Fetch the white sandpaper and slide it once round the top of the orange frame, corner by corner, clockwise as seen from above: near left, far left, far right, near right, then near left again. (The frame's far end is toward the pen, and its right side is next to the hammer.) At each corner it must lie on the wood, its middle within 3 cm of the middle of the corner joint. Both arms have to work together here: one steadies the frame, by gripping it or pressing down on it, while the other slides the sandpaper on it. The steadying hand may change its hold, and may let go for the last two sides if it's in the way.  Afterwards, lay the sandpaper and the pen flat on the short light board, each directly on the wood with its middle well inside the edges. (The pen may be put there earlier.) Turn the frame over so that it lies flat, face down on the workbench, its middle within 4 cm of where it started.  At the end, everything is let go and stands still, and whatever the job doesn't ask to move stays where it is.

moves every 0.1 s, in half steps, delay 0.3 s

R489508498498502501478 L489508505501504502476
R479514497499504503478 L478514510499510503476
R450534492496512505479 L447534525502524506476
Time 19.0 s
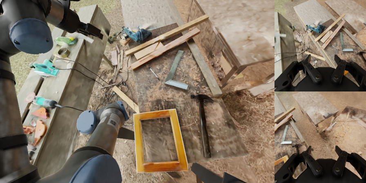C563 R636580272523587544590498456087 L434583368520588542590501456088

R429546489495516508495 L426550533501534509490
R405562485493522512500 L395570548500546512500
R398566482491524513500 L383580554500552514500
R392572479491526513500 L371586559501558513500
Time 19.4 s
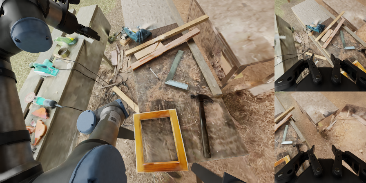C563 R632583271523588542589499454065 L430586370521589541587502451064

R391572477491524513500 L370588557503558515500
R391572475493524514500 L370586557503558515500
R392570472491524513500 L369586558503558515500
R391570470491524513500 L369586558503558515500
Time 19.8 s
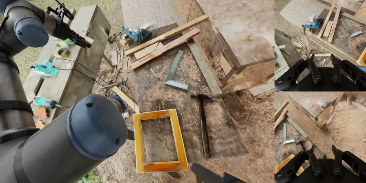C563 R612596268522592533580503440065 L407601380526591534563510423063

R392570469491524513500 L367586559501558516500
R393570466493524514500 L369584558501556516500
R394570464491526513500 L367586559501558516500
R393572462491524513500 L369586558503558515500
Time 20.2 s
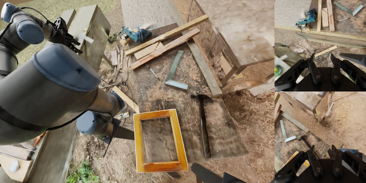C563 R592609263519595525569506428065 L384617391528593525530516406063

R394570461491524513500 L369586558503558515500
R393572459491524513500 L369586558503558515500
R395570458491526513500 L369586558503558515500
R395570455491524513500 L369588558503558515500
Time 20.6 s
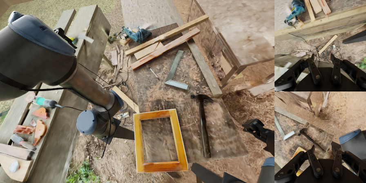C563 R573622256514597518557507418065 L360632401526595516493518402063

R397568454491524513500 L367586559501556516500
R398570452491524513500 L367588559501556516500
R398570452491524513500 L367586559501558516500
R397570447491524513500 L367588556501558513500
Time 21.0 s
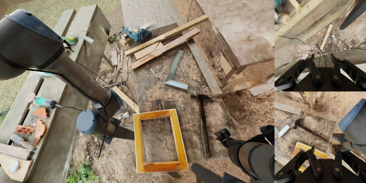C563 R554634249508599511543507410065 L337648412522597508457517411063

R400568448490524511500 L369586558503558515500
R401568445490524511500 L367588556503558515500
R401568445493522512500 L367588559501558516500
R409564447493520512500 L380580551501550513500
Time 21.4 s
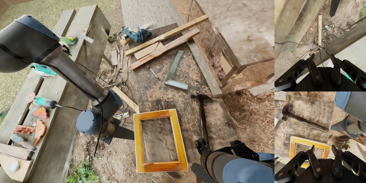C563 R535646240501600505528505404065 L313663423514599503427512433063

R417560449494520509500 L396570545500544512500
R441542464494514506500 L428548529501530509500
R459528474496510505500 L452532521499522506500
R484512489 L479516509501510502500
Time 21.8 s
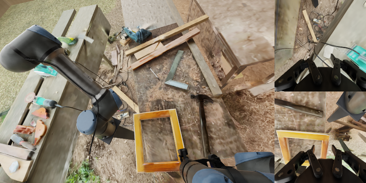C563 R518658230494600501515502401065 L290678433505600501408505461063

R494506494 L491508504
hold
hold
hold
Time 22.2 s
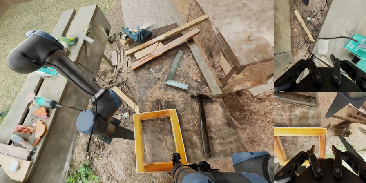C563 R511663226491600499509500400065 L282684436502600500404502473063

R500510500 L496510498
R499520498 L494522494
R497546499 L494542494498502501500
R494560499 L498556494
R497566499 L501554494
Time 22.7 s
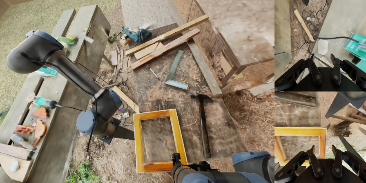C563 R511664226491600499509500400065 L282684436502600501404502474063

R499558498 L505546492
R500554500 L502530496
R500552500 L501524497
R501544502 L500516500
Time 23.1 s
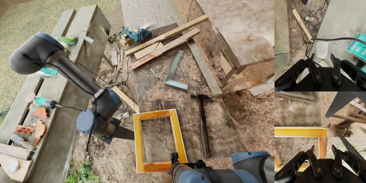C563 R510673226491600499509500400065 L281693435502600500403502474063

R503534501 L500512500
R501518502 L502508499
R500508500 L502506499
R500500500502502499460 L500504500500500500460
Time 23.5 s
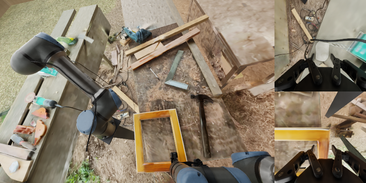C563 R510682226491600499509500400065 L282696435502600500403502474063

R500500500502502499460 L500502500500500500460
R500500500502500499460 L500502500500500500460
R498500501500500500460 L500500500500500500460
R497500499500500500460 L500502500500500500460
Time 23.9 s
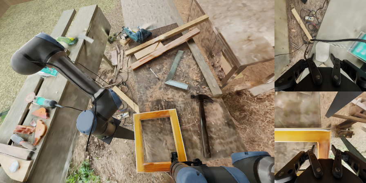C563 R510684226491600499508500400055 L282697435502600500403502474057

R498500501500500500460 L500500500500500500460
R500500500500500500460
hold
hold
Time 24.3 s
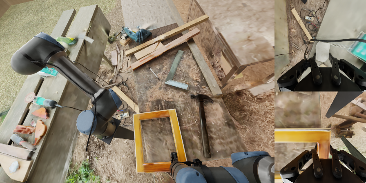C563 R510684226491600499508500400043 L282697435502600500403502474051

hold
L499488503
L497476507
L497438507
L497404507
L517374496501496502490
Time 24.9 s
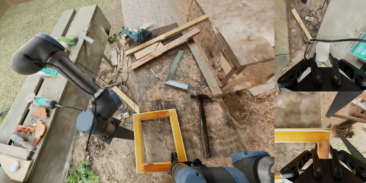C563 R510684226491600499508500400043 L282696435502600500403502474051

L535366487501490502490
L582396462500474500490
L615432443500464500490
L642468428500456500490
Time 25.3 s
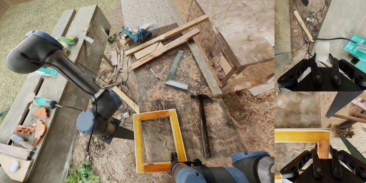C563 R510684226491600499508500400043 L283681434502600500404502473051

L640472429501456502490
L642478428501454502490
L644478429501456502490
L644480429501456502490
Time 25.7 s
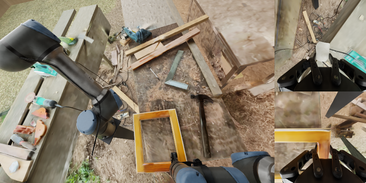C563 R510684226491600499508500400043 L303669424502600500412502453051

L643480427500456500490
L643480427500454500490
L642480428500454500490
L643482430501456502490
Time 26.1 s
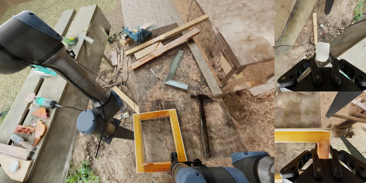C563 R510684226491600499508500400043 L325667412501600500426501433051

L642482428501456502490
L643482427501456502490
L642482425500454500490
L642482425500454500490
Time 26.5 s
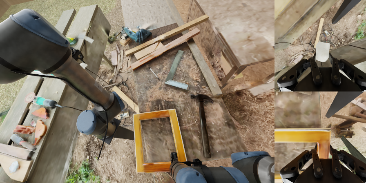C563 R510684226491600499508500400043 L354664397501600500451501413051

L643484423500454500490
L640484422500456500490
L641484419498456501490
L637486417498456501490
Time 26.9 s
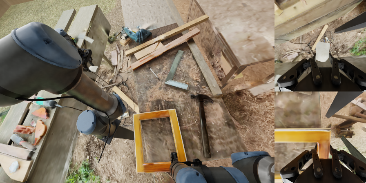C563 R510684226491600499508500400043 L380661384501600500478501402051

L637486414501454502490
L635488411501454502490
L635486411500454500490
L632488406500456500490
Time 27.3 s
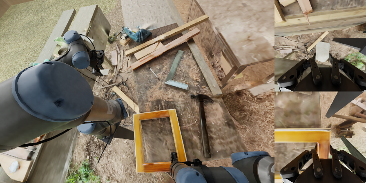C563 R510684226491600499508500400043 L405659369500600500506500400051

L630488402500456500490
L627490397500456500490
L623492395500456500490
L616494388500456500490
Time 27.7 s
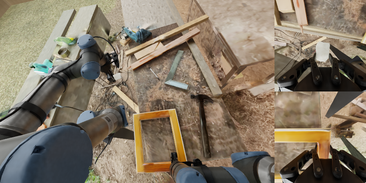C563 R510684226491600499508500400043 L426657355500600500531500405051

L613494383500456500490
L603496375500458500490
L597498369500458500490
L579502359500462500490
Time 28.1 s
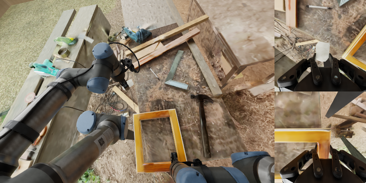C563 R510684226491600499508500400043 L451655334500600500559500419051

L566504355500464500490
L547508347500468500490
L534510343500470500490
L519510341500474500490
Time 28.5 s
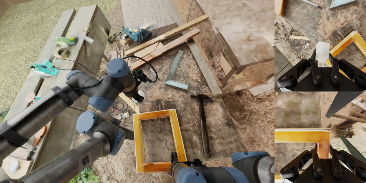C563 R510684226491600499508500400043 L466655313500600500576500435051

L512512340500476500490
L501512345500480500490
L494514347500482500490
L487512349500486500490
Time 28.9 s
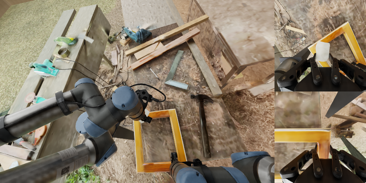C563 R510684226491600499508500400043 L474657281500600500588500452051

L481514348500486500490
L478512350500488500490
L474514353500488500490
L476512366500490500490
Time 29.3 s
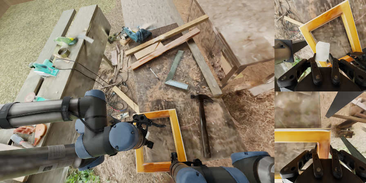C563 R510684226491600499508500400043 L472660254500600500593500462051

L476510380499492498490
L482506416
L488504444
L497500476
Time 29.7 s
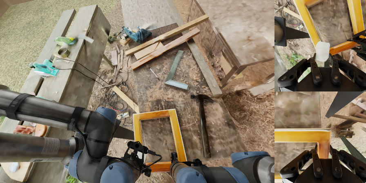C563 R510684226491600499508500400043 L468662229499600500595501469051

L500498488
L502496499
hold
hold
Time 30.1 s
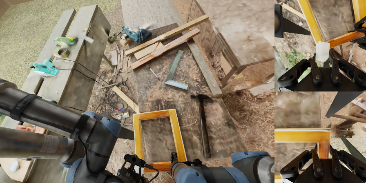C563 R510684226491600499508500400043 L466663219500600500595500470051

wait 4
L500510500494498502490
L499518498488498503490
L496538498471500507490
L496552498458502508490
L497550499459502507490
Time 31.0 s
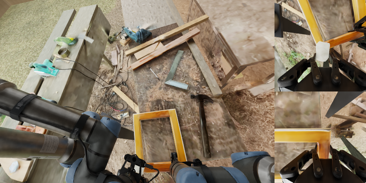C563 R510684226491600499508500400043 L466664219499600497595500470051

L499538498470500505490
L499524498485500503490
L497522499494500502490
L499514498
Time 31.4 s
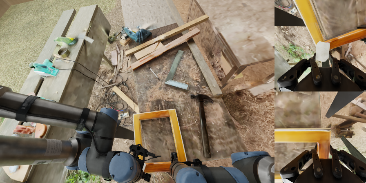C563 R510684226491600499508500400043 L465672219495597475595497470051

L498512501
L498508501
L498504501
hold
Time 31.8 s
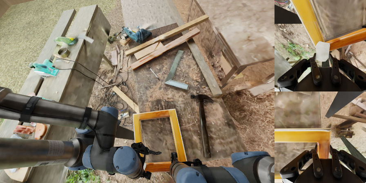C563 R510684226491600499508500400043 L466675218495596471595496470051

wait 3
L497502509498500501490
L496502519
L494502542494500502490
L493500556
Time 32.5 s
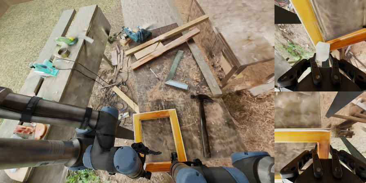C563 R510684226491600499508500400043 L465675218494596471595496470051

L494500573496502500490
L494500575498506501490
L494500580498508501490
L493500578497508502490
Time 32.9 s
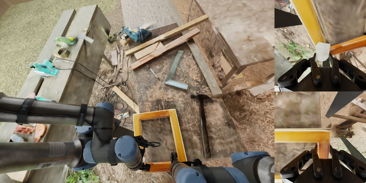C563 R510684226491600499508500400043 L464676226493595469595497470051

L493500578497508499490
L493500578497508499490
L493500578497508499490
L493500578498508501490
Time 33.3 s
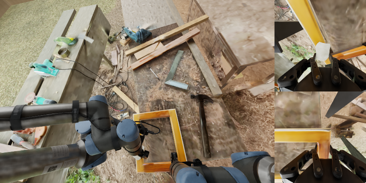C563 R510684226491600499508500400043 L463676240491594468594497466051

L494498580498508501490
L494498580498508501490
L494498580497508499490
L494500580497508499490
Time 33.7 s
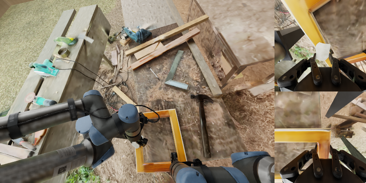C563 R510684226491600499508500400043 L461676255489594467592497461051

L494498580497508499490
L494498580498508501490
L496498571498508501490
L496500564498508501490
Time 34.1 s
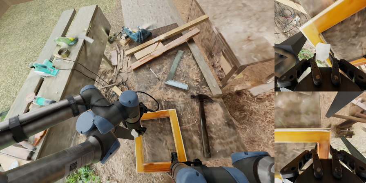C563 R510684226491600499508500400043 L460676269487593466590497456051

L496500553499510506490
L496500545502514511490
L497500533503514512490
L498500527502512511490
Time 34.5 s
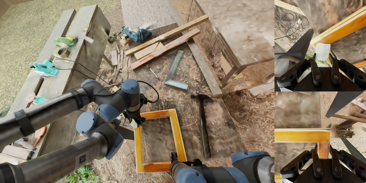C563 R510684226491600499508500400043 L459676281484592465588497452051

L508500516500510504490
L518498510501510502490
L541500505500514500490
L556500507500518500490
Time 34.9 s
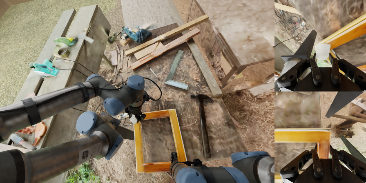C563 R510684226491600499508500400043 L458676287475591468584504445051

L572500509498516501490
L575498506499512498490
L578500507
L577500505498502501490
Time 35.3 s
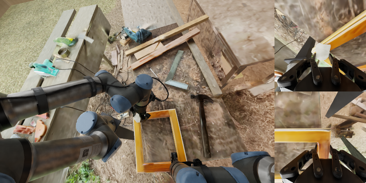C563 R510684226491600499508500400043 L465676289472591470578504438051

L578500507
L579500504
L579500504
L579500504497500499490
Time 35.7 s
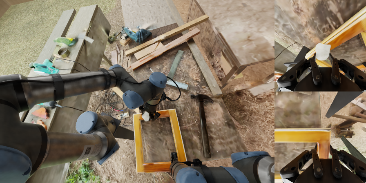C563 R510684226491600499508500400043 L479676290470591471576504435051

L577500505
L576500504
L569500503498500501490
L562500503
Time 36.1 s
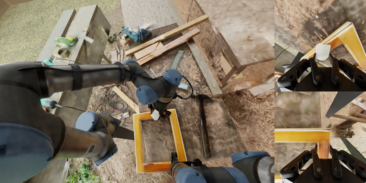C563 R510684226491600499508500400043 L493676291470590470576504435051

L549500502498500504490
L542500502496500505490
L532500501495500503490
L526500500497498502490
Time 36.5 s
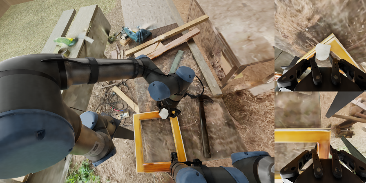C563 R510684226491600499508500400043 L504676292469590469576504435051

L516500499
L509500499
hold
hold
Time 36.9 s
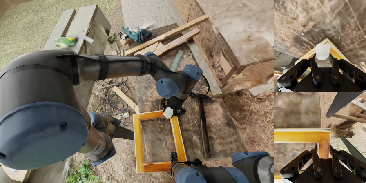C563 R510684226491600499508500400043 L510676292467588467576504435051

hold
R500498500500500500522
R500498500500500500522
R500498500500500500522
R497498499500500500514
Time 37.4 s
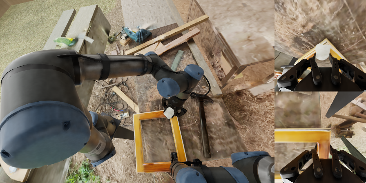C563 R510684226491600499508500400043 L511676292467588467576504436051

R497484499
R497472499
R508436505500496500500 L502496492495500503490
R517412508502490499500 L504492483492502505490
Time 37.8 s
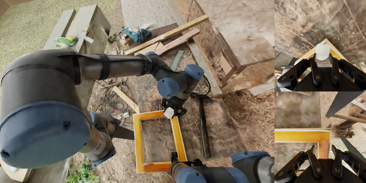C563 R511683226492600499508500400065 L511676292467588467576504436051

R567420531505462497500 L510492460490502506490
R608452550508438495500 L517494444492500503490
R642480566511420491500 L520498428492500498490
R644482565511420491500 L521500425490500492490
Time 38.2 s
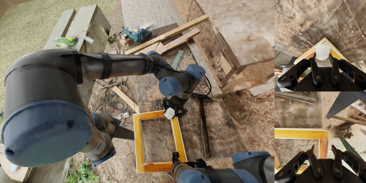C563 R513672227493600500513501401065 L511675290465587464576504435051

R646486565512420490500 L516502421490500492490
R645484566511420491500 L510500423494500494490
R644486565512420490500 L506498420
R644486565512420490500 L504498421
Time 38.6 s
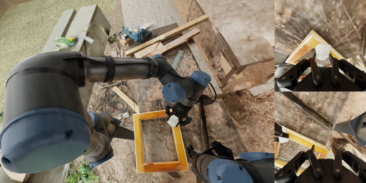C563 R536667238497600504557505418065 L515675278467585459576498435051

R637486562511424491500 L506498420498500501490
R595492541507448493500 L504498450
R590492540506450494500 L504500450
R558492527505466497500 L501500471
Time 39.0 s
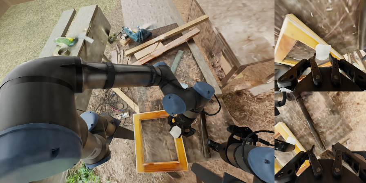C563 R562664250499599510589505456065 L516674264468585458576496435051

R582492535506456494500 L503500448
R580490536507454493500 L501500442
R578492536506456494500 L504500421499500503490
R554494525504470495500 L504502421
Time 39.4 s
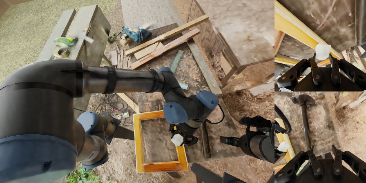C563 R577662256499599514599503484065 L517674255468584457576496435051

R521498510502488499500 L506500420
R509498503 L506500420
L506500427498500501490
L506500435
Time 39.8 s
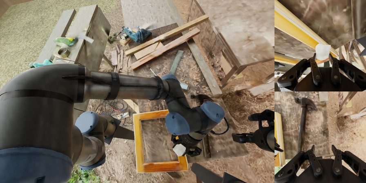C563 R589661262499598517600500507065 L518674242467584457576497435051

L503500448497500502490
L502500456497500502490
L501500468495500503490
L502500473
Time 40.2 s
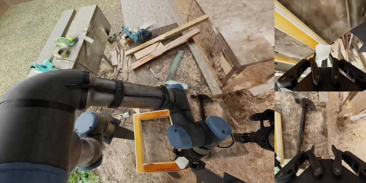C563 R589661262499598518600500508065 L519674230466583456576497435051

L490498485
L480498491
L457496496499500503490
L440498496502500503490
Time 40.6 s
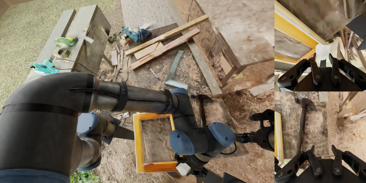C563 R589661262499598518600500508065 L519674224465582454576496435051

L423498495505500508490
L420500494508500512490
L419500495505500511490
L419500495
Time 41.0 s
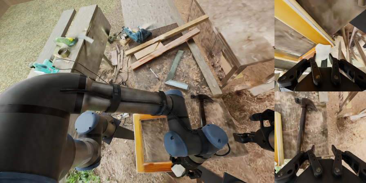C563 R589661262499598518600500508065 L513674223464581454576497435051

L419500495
L420498494
L419498495498500501490
L419498495
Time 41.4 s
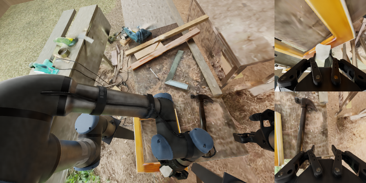C563 R589661262499598518600500508065 L499674222459580457576504435051

L420500494497500502490
L420500494
L426500495
L431498497
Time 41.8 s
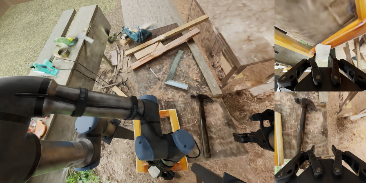C563 R589661262499598518600500508065 L482674220459580456576504435051

L447500496497500502490
L456498498495500503490
L466500498493500504490
L471498499
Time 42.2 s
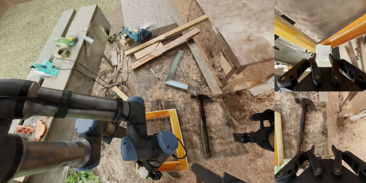C563 R589661262499598518600500508065 L470674219458579456576504435051

L483500499
L493500500
hold
hold
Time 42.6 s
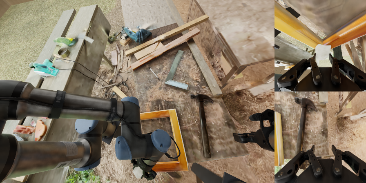C563 R589661262499598518600500508065 L464674219457577453576503435051

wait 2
L511496502498500501490
L523492502
L560492504
L585496507499500498490
L615500509
L622502509498500497490
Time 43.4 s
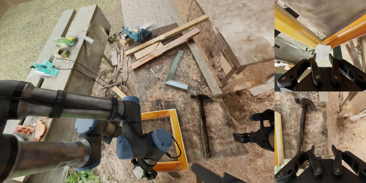C563 R589661262499598518600500508065 L466673219456577453576503435051

L632502510495500496490
L631502511495500496490
L631502511
L627502509498500497490
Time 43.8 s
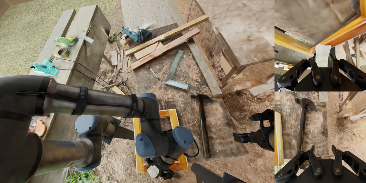C563 R589661262499598518600500508065 L486673221458577452576501435051

L602502508
L580502506
L546504506
L530506502
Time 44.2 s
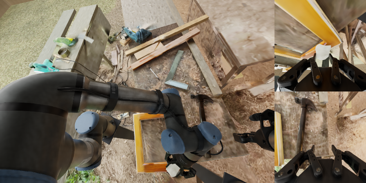C563 R589661262499598518600500508065 L509673222459577450576498435051

L513508501
L513508501
L507506500
L504504500
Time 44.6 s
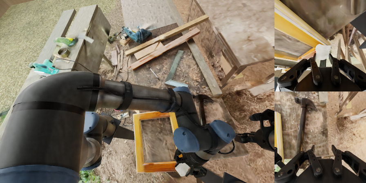C563 R589661262499598518600500508065 L518674223460577450576497435051

hold
hold
L490500499499500498490
L480498499
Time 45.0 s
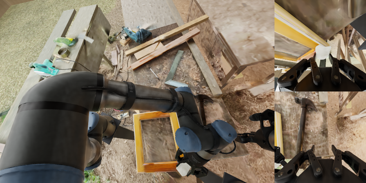C563 R589661262499598518600500508065 L519675223460577450576497435051

L456498498
L441498497501498502490
L426498495505500508490
L423498495509500513490
L419498492506500510490
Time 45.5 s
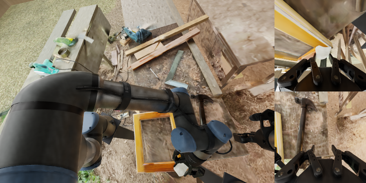C563 R589661262499598518600500508065 L515675223460577450576497435051

L417500494
L419498492498500501490
L420498494
L420498494
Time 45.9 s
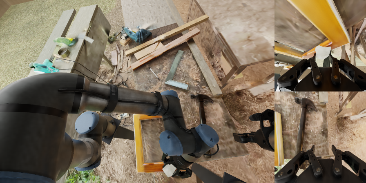C563 R589661262499598518600500508065 L501675222456576452576503435051

L420498494498500501490
L420498494
L420498494
L426500495498500501490
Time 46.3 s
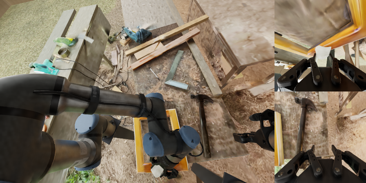C563 R589661262499598518600500508065 L488675221455575452576504435051

L433500495
L448500497495500503490
L456498498495500503490
L468498499495498503490
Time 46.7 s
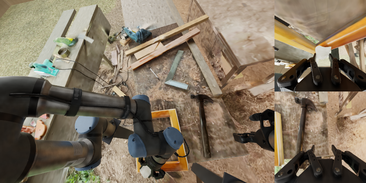C563 R589661262499598518600500508065 L472675219454574451576504435051

L472498497497498502490
L485498498
L493498500
hold
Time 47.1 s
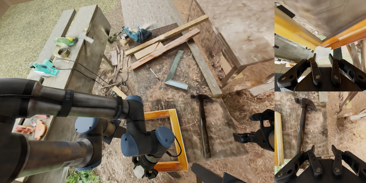C563 R589661262499598518600500508065 L465675219453572449576503435051

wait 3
L498486501
L498472501
L506440520500502500490
L514420541
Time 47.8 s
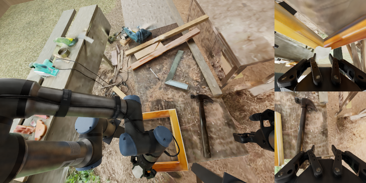C563 R589661262499598518600500508065 L463674219453571448576503435051

L529432593501506497490
L538460630501510497490
L541484661502512496490
L540488662502512496490
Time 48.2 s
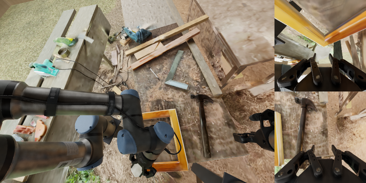C563 R589661262499598518600500508065 L464664224452571449576503435051

L532492665502510496490
L529492664501510497490
L523494666501510497490
L519494666501512497490
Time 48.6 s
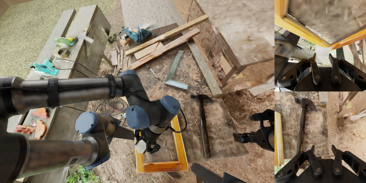C563 R589661262499598518600500508065 L471660251451573453571502430051

L511496666501512497490
L507498667502510496490
L503500667502510496490
L499500669502510496490
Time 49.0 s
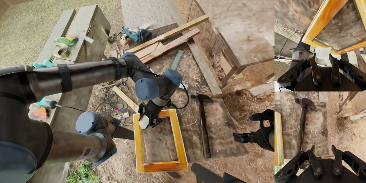C563 R589661262499598518600500508065 L475659281449574457566501425051

L494500668501512497490
L488502667501510497490
L485504666501512497490
L484504667502510496490
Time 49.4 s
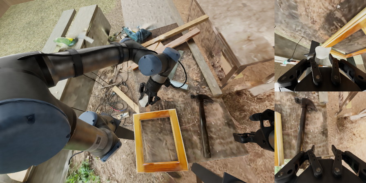C563 R589661262499598518600500508065 L476658311448576461561501421051

L484504667502512496490
L481504667502510496490
L481506667501510497490
L481506667501510497490
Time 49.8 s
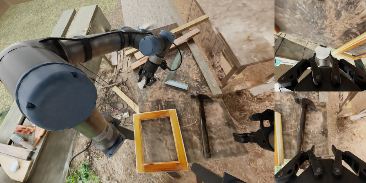C563 R589661262499598518600500508065 L473659341447577465555500417051

L482506668501512497490
L483504666502512496490
L481504667502510496490
L483504666502510496490
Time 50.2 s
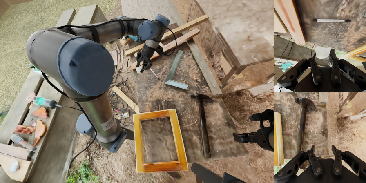C563 R589661262499598518600500508065 L470659371447579469550500413051

L483522651501510497490
L484540631501508497490
L491566582
L496578545
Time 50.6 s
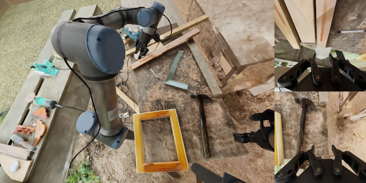C563 R589661262499598518600500508065 L466660401447580474544500410051

L499566513
L498546504
L500524500
L499520498
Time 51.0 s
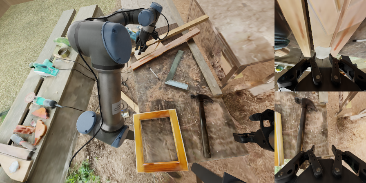C563 R589661262499598518600500508065 L465671416447581476541500409051

L500510500500502500514
L500506500500502500512
L500502500500502500512
L502500499500500500508
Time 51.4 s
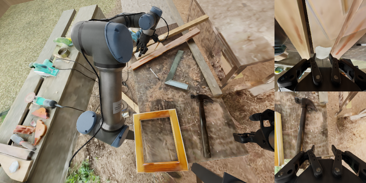C563 R589661262499598518600500508065 L465675416447581476541500409051

L502502499
hold
hold
hold
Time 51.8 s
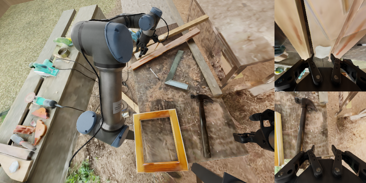C563 R589661262499598518600500508065 L465676416447581476541500409063

L501488502
L500476500
R486502500497500499500 L502442496500496500500
R471502499 L505416492503494501500
R433504500492500498500 L523424466516466495460
R405504499490500499500 L539452442526440493460
R371504499485500498500 L553486419533418488460
R359506498483500499500 L554500421534416490475
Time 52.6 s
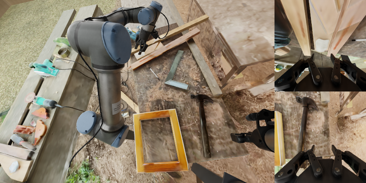C563 R586661262499599516600500508065 L465666415448581475544501410063

R350506496480500499500 L554512418536414489490
R349508497483500499500 L555512419536414489500
R349506497483500499500 L556512417536414489500
R350506499483500499500 L554510418536416489500
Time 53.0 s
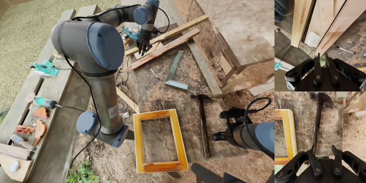C563 R564662262500600507600500508065 L475663402466590471580512442022

R363506498483500499500 L554510418536416489500
R373506498485500498500 L555510419535416487500
R411504498490500499500 L551510427531424489500
R438502499494500499500 L543508437530432491500
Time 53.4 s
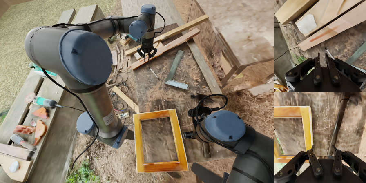C563 R536663261500600496600500508065 L485665387486597480599513495023

R476502499 L529504456520454494500
R487500499 L518502469514468496500
R500500500 L509500487504486500500
L503502493502494499500
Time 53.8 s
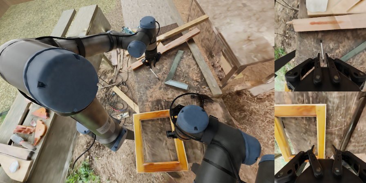C563 R521664261501600490600500508065 L493667374498600496591503541023

hold
hold
hold
hold
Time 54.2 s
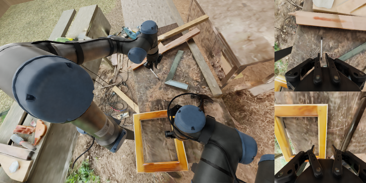C563 R520664261501600490600500508065 L495667372500600500586500550023

R500516500 L496512500
R500530500 L495524503
R502554499 L495550503
R502564499 L496566505
R502570499 L497568502
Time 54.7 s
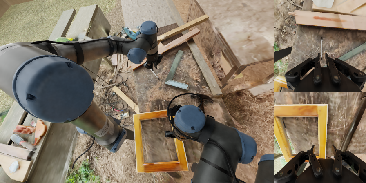C563 R520665261501600490600500508065 L495668372500600500587500550023

R502566499 L498560501
R502556499 L499540498
R502546499 L499528498
R502526499 L500514500
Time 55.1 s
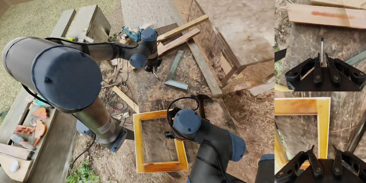C563 R520674261501600490600500508065 L494677372500600500587500550023

R502512499 L500512500
R502502499498500501460 L500508500
R502500499498500501460 L500504500
R502500499498500501460 L499502498500500500478
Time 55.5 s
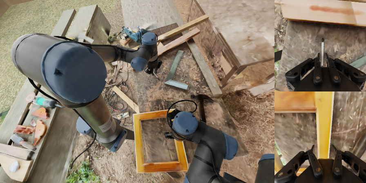C563 R520683261501599490600500508065 L494683372500600500587500550023

R500500500500500500460 L499500498500500500478
R500500500500500500460 L500500500500500500478
R500500500500500500460 L500500500500500500493
R500500500500500500460 L500500500500500500494
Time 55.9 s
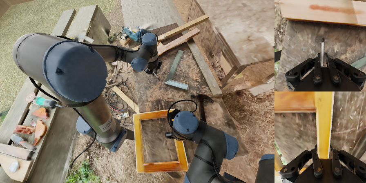C563 R520683261501599489600500508044 L494684372500600500587500550015

L500500500500500500494
L500500500500500500494
L500486500
L500472500
L500432507500506500494
L503406515500510500494
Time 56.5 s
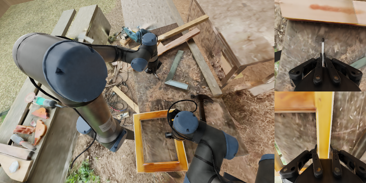C563 R520683261501599489600500508044 L494684372500600500587500550007

L507404555502542499494
L509424589502572499494
L509460618500596500494
L510484619498598501494
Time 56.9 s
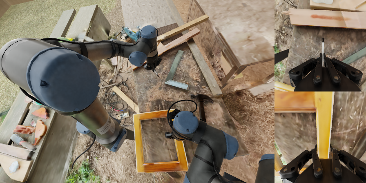C563 R520683261501599489600500508044 L494672374500600499589500545007

L509500622500598500494
L509498622500598500494
L508498621500598500494
L511498621500600500494
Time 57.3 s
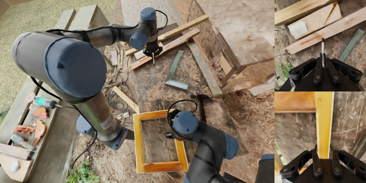C563 R520683261501599489600500508044 L496664391500600500600500499007

L509504618500598500494
L511508617500594500494
L507538586500570500494
L506562561500548500494
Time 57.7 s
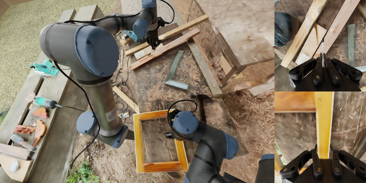C563 R520683261501599489600500508044 L498664416500600500575500434007

L501564523500520500494
L500546512500510500494
L500526500
L500522500
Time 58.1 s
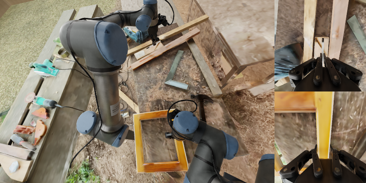C563 R520683261501599489600500508044 L499671430500600500542500409007

L500512500500500500518
L500506500500500500518
L500502500500500500518
L500502500500500500508
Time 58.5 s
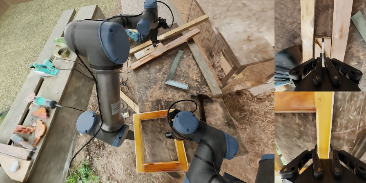C563 R520683261501599489600500508044 L499676431500600500540500408007

hold
hold
R500492500 L500490500
R500484500 L500478500
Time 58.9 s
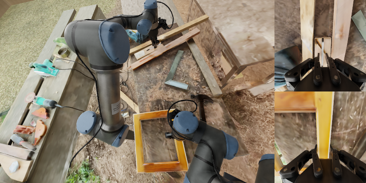C563 R520683261501599489600500508044 L499676431500600500540500408024

R504460502 L502444496497500499500
R503442508503498501490 L503416493
R529430527511496502490 L514408455480500487540
R552430545518494505490 L521418418462502474540
R566426574531490508490 L532442382445504462540
R562426589543488511490 L532458372443506458540
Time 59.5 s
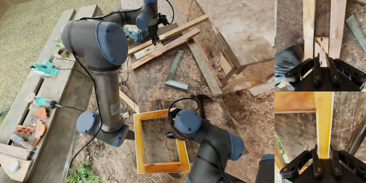C563 R522676261501599490600500509044 L500667430501600497540497408024

R544424605555484512490 L535472366440506458532
R531424611559482514490 L535474366438504459520
R520424616564480514490 L535474366438504459509
R521424617565480516490 L535476366438504459500
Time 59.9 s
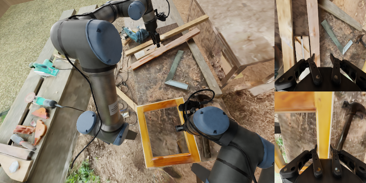C563 R533664274497599510599502516044 L505657409522591465533460415066

R520424616565480516490 L534476364438506459500
R520422616565480516490 L533476367438506459500
R518424614564482514490 L529478382446504464500
R518422614564482514490 L527480395451504467500
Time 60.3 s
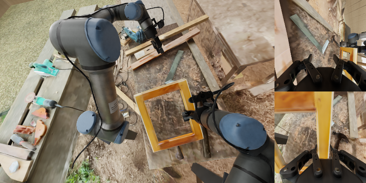C563 R537650294484588546596502529044 L511652385541563434515424437080

R520422613564482514490 L519486426467502478500
R520422613564480514490 L513492449476502485500
R520420613565480516490 L505496478491500494500
R518420614565480516490 L503498491
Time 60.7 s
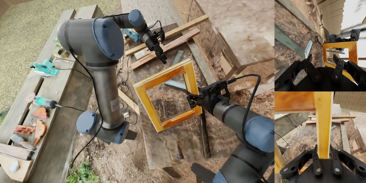C563 R540637315470561573591497540044 L516648364549527417495406466080

R518426605561482513490
R517430601556482514490
R516442580545486511490
R515450569540488510490
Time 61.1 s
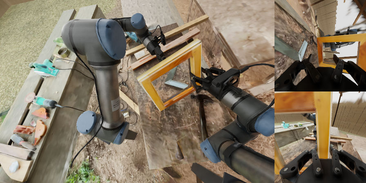C563 R543625332457530585587489548044 L517648360550519416490404473080

R508468542525492505490
R505476530519496504490
R500488512508498502490
R502492506
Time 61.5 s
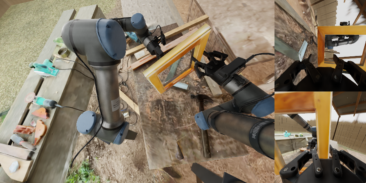C563 R546613349447498585583479551044 L517648360550519415490404473080

R503496501
R501496502
R501496502
R501496502
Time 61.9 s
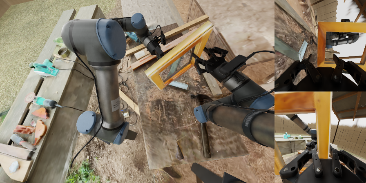C563 R546612352446493584582477552044 L517648360550519415490404473080

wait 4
L510504489500502500500
L519506478499504498500
L537512457500508496500
L544516446500508496500
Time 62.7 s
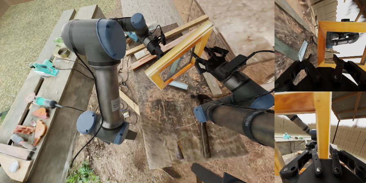C563 R546611352446493584582476551044 L518648360550519415490404473080

L545518440499506498500
L536514446
L527510454
L523508462
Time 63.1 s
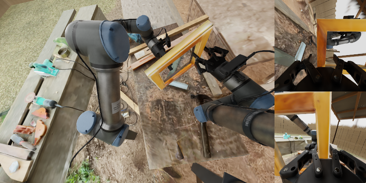C563 R546611352446493584582477551044 L524649352547518413487405473080

L512506478
L503502491
L499500498500500500460
L500500500500500500460
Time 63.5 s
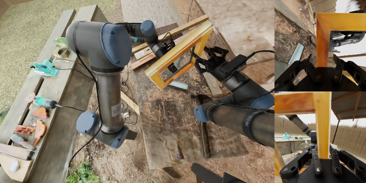C563 R546611352446493584583477551044 L529651345546518413487404473080

L498500501500500500460
L498500501500500500460
L498500501500500500460
L500500500500500500460
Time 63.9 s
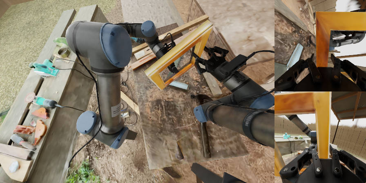C563 R546611352446493584583477551044 L529651344546518413487404473058

L500500500500500500460
R500502500499500498536 L500500500500500500460
R500502500499500498536
R500502500499500498536
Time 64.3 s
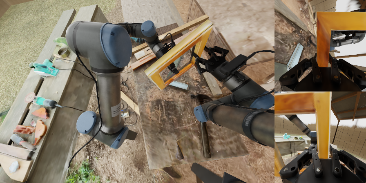C563 R546611352446492584583477551044 L529651344546518413487405473044

R499498498500500500527
R507500486500500500514
R514504474
R540510444 L495502492504502502490
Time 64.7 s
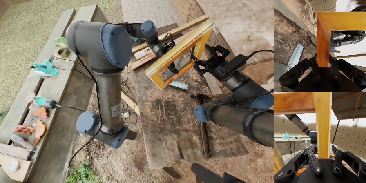C563 R546611352446493584582476551072 L529651344546518413487405473044

R557514423 L489504486509502503490
R584510420 L475508468524504511490
R597504436 L467512457534504516490
R583500459 L453516438547506522490
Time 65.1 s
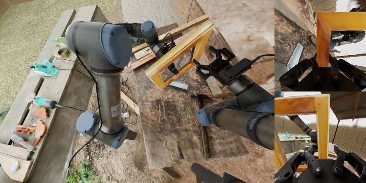C563 R551612346446493584583476551080 L529651344546519413488405472044

R557500473 L447518432552508526490
R521500489 L443520425558510527490
R509498496 L444520427558508527490
L441520426557508525490
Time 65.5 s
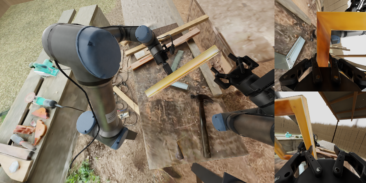C563 R566613335446493584583476551080 L522654335540543419496412452044

L442518428556508528490
L442518428558508527490
L442518428558508527490
L440518429557508525490
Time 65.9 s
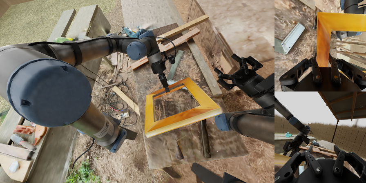C563 R568613334446493584583476551080 L511658322525574438506435424044

L442516428558508527490
L445524433554508525490
L449532435551508524490
L465552456537506517490
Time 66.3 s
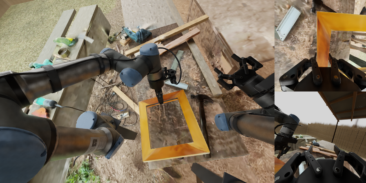C563 R568613334446493584583476551080 L500661309508594468510468406045

L478562469525504510490
L492564491509502503490
L497556495
L503540501
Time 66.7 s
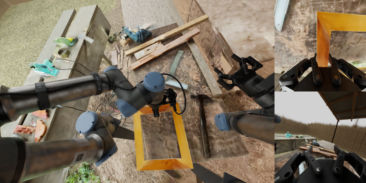C563 R568613334446493584582476551080 L492668298494600496508497400045

L503532501
L503522501
L501520502
L500510500
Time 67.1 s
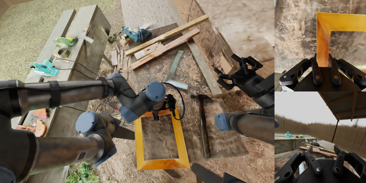C563 R568613334446493584582476551080 L491677297492600499507500400044

L500504500
hold
hold
L501502502
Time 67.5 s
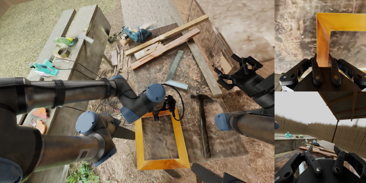C563 R568613334446493584582476551080 L491680297492600499507500400044

hold
L501502502500500500529
L500500500500500500529
L500500500500500500529
L500498500500500500523
L500486500500500500511
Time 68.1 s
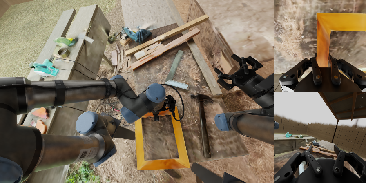C563 R568613334446493584582476551080 L491680297492600499507500400044

L500472500
L503436501
L501410502
L501390502
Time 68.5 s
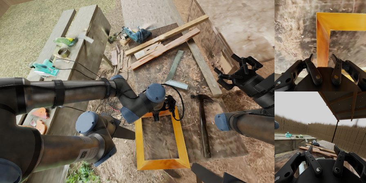C563 R568613334446493584582476551080 L491679297492600499507500400073

L501392502
L501418502
L501444502
L500476500
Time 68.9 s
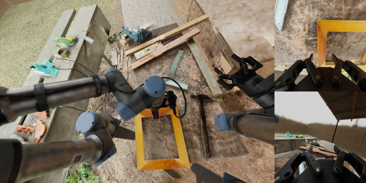C563 R568613334446493584582476551080 L491664297492600499507500400073

L501488502
hold
hold
hold
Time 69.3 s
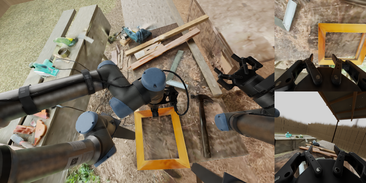C563 R568613334446493584582476551080 L491655297492600499507500400073

hold
hold
hold
hold
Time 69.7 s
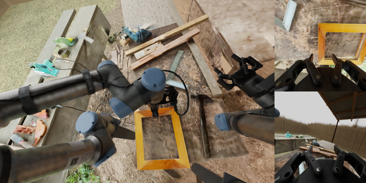C563 R568613334446493584582476551080 L491655297492600499507500400073

hold
hold
hold
hold
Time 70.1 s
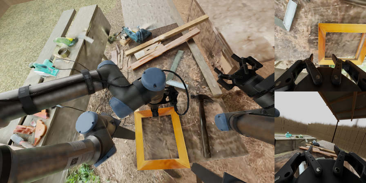C563 R568613334446493584582476551080 L491654297492600499507500400073

hold
hold
hold
hold
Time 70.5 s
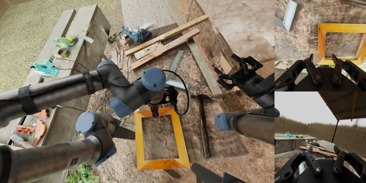C563 R568613334446493584582476551080 L491654297492600499507500400073

done
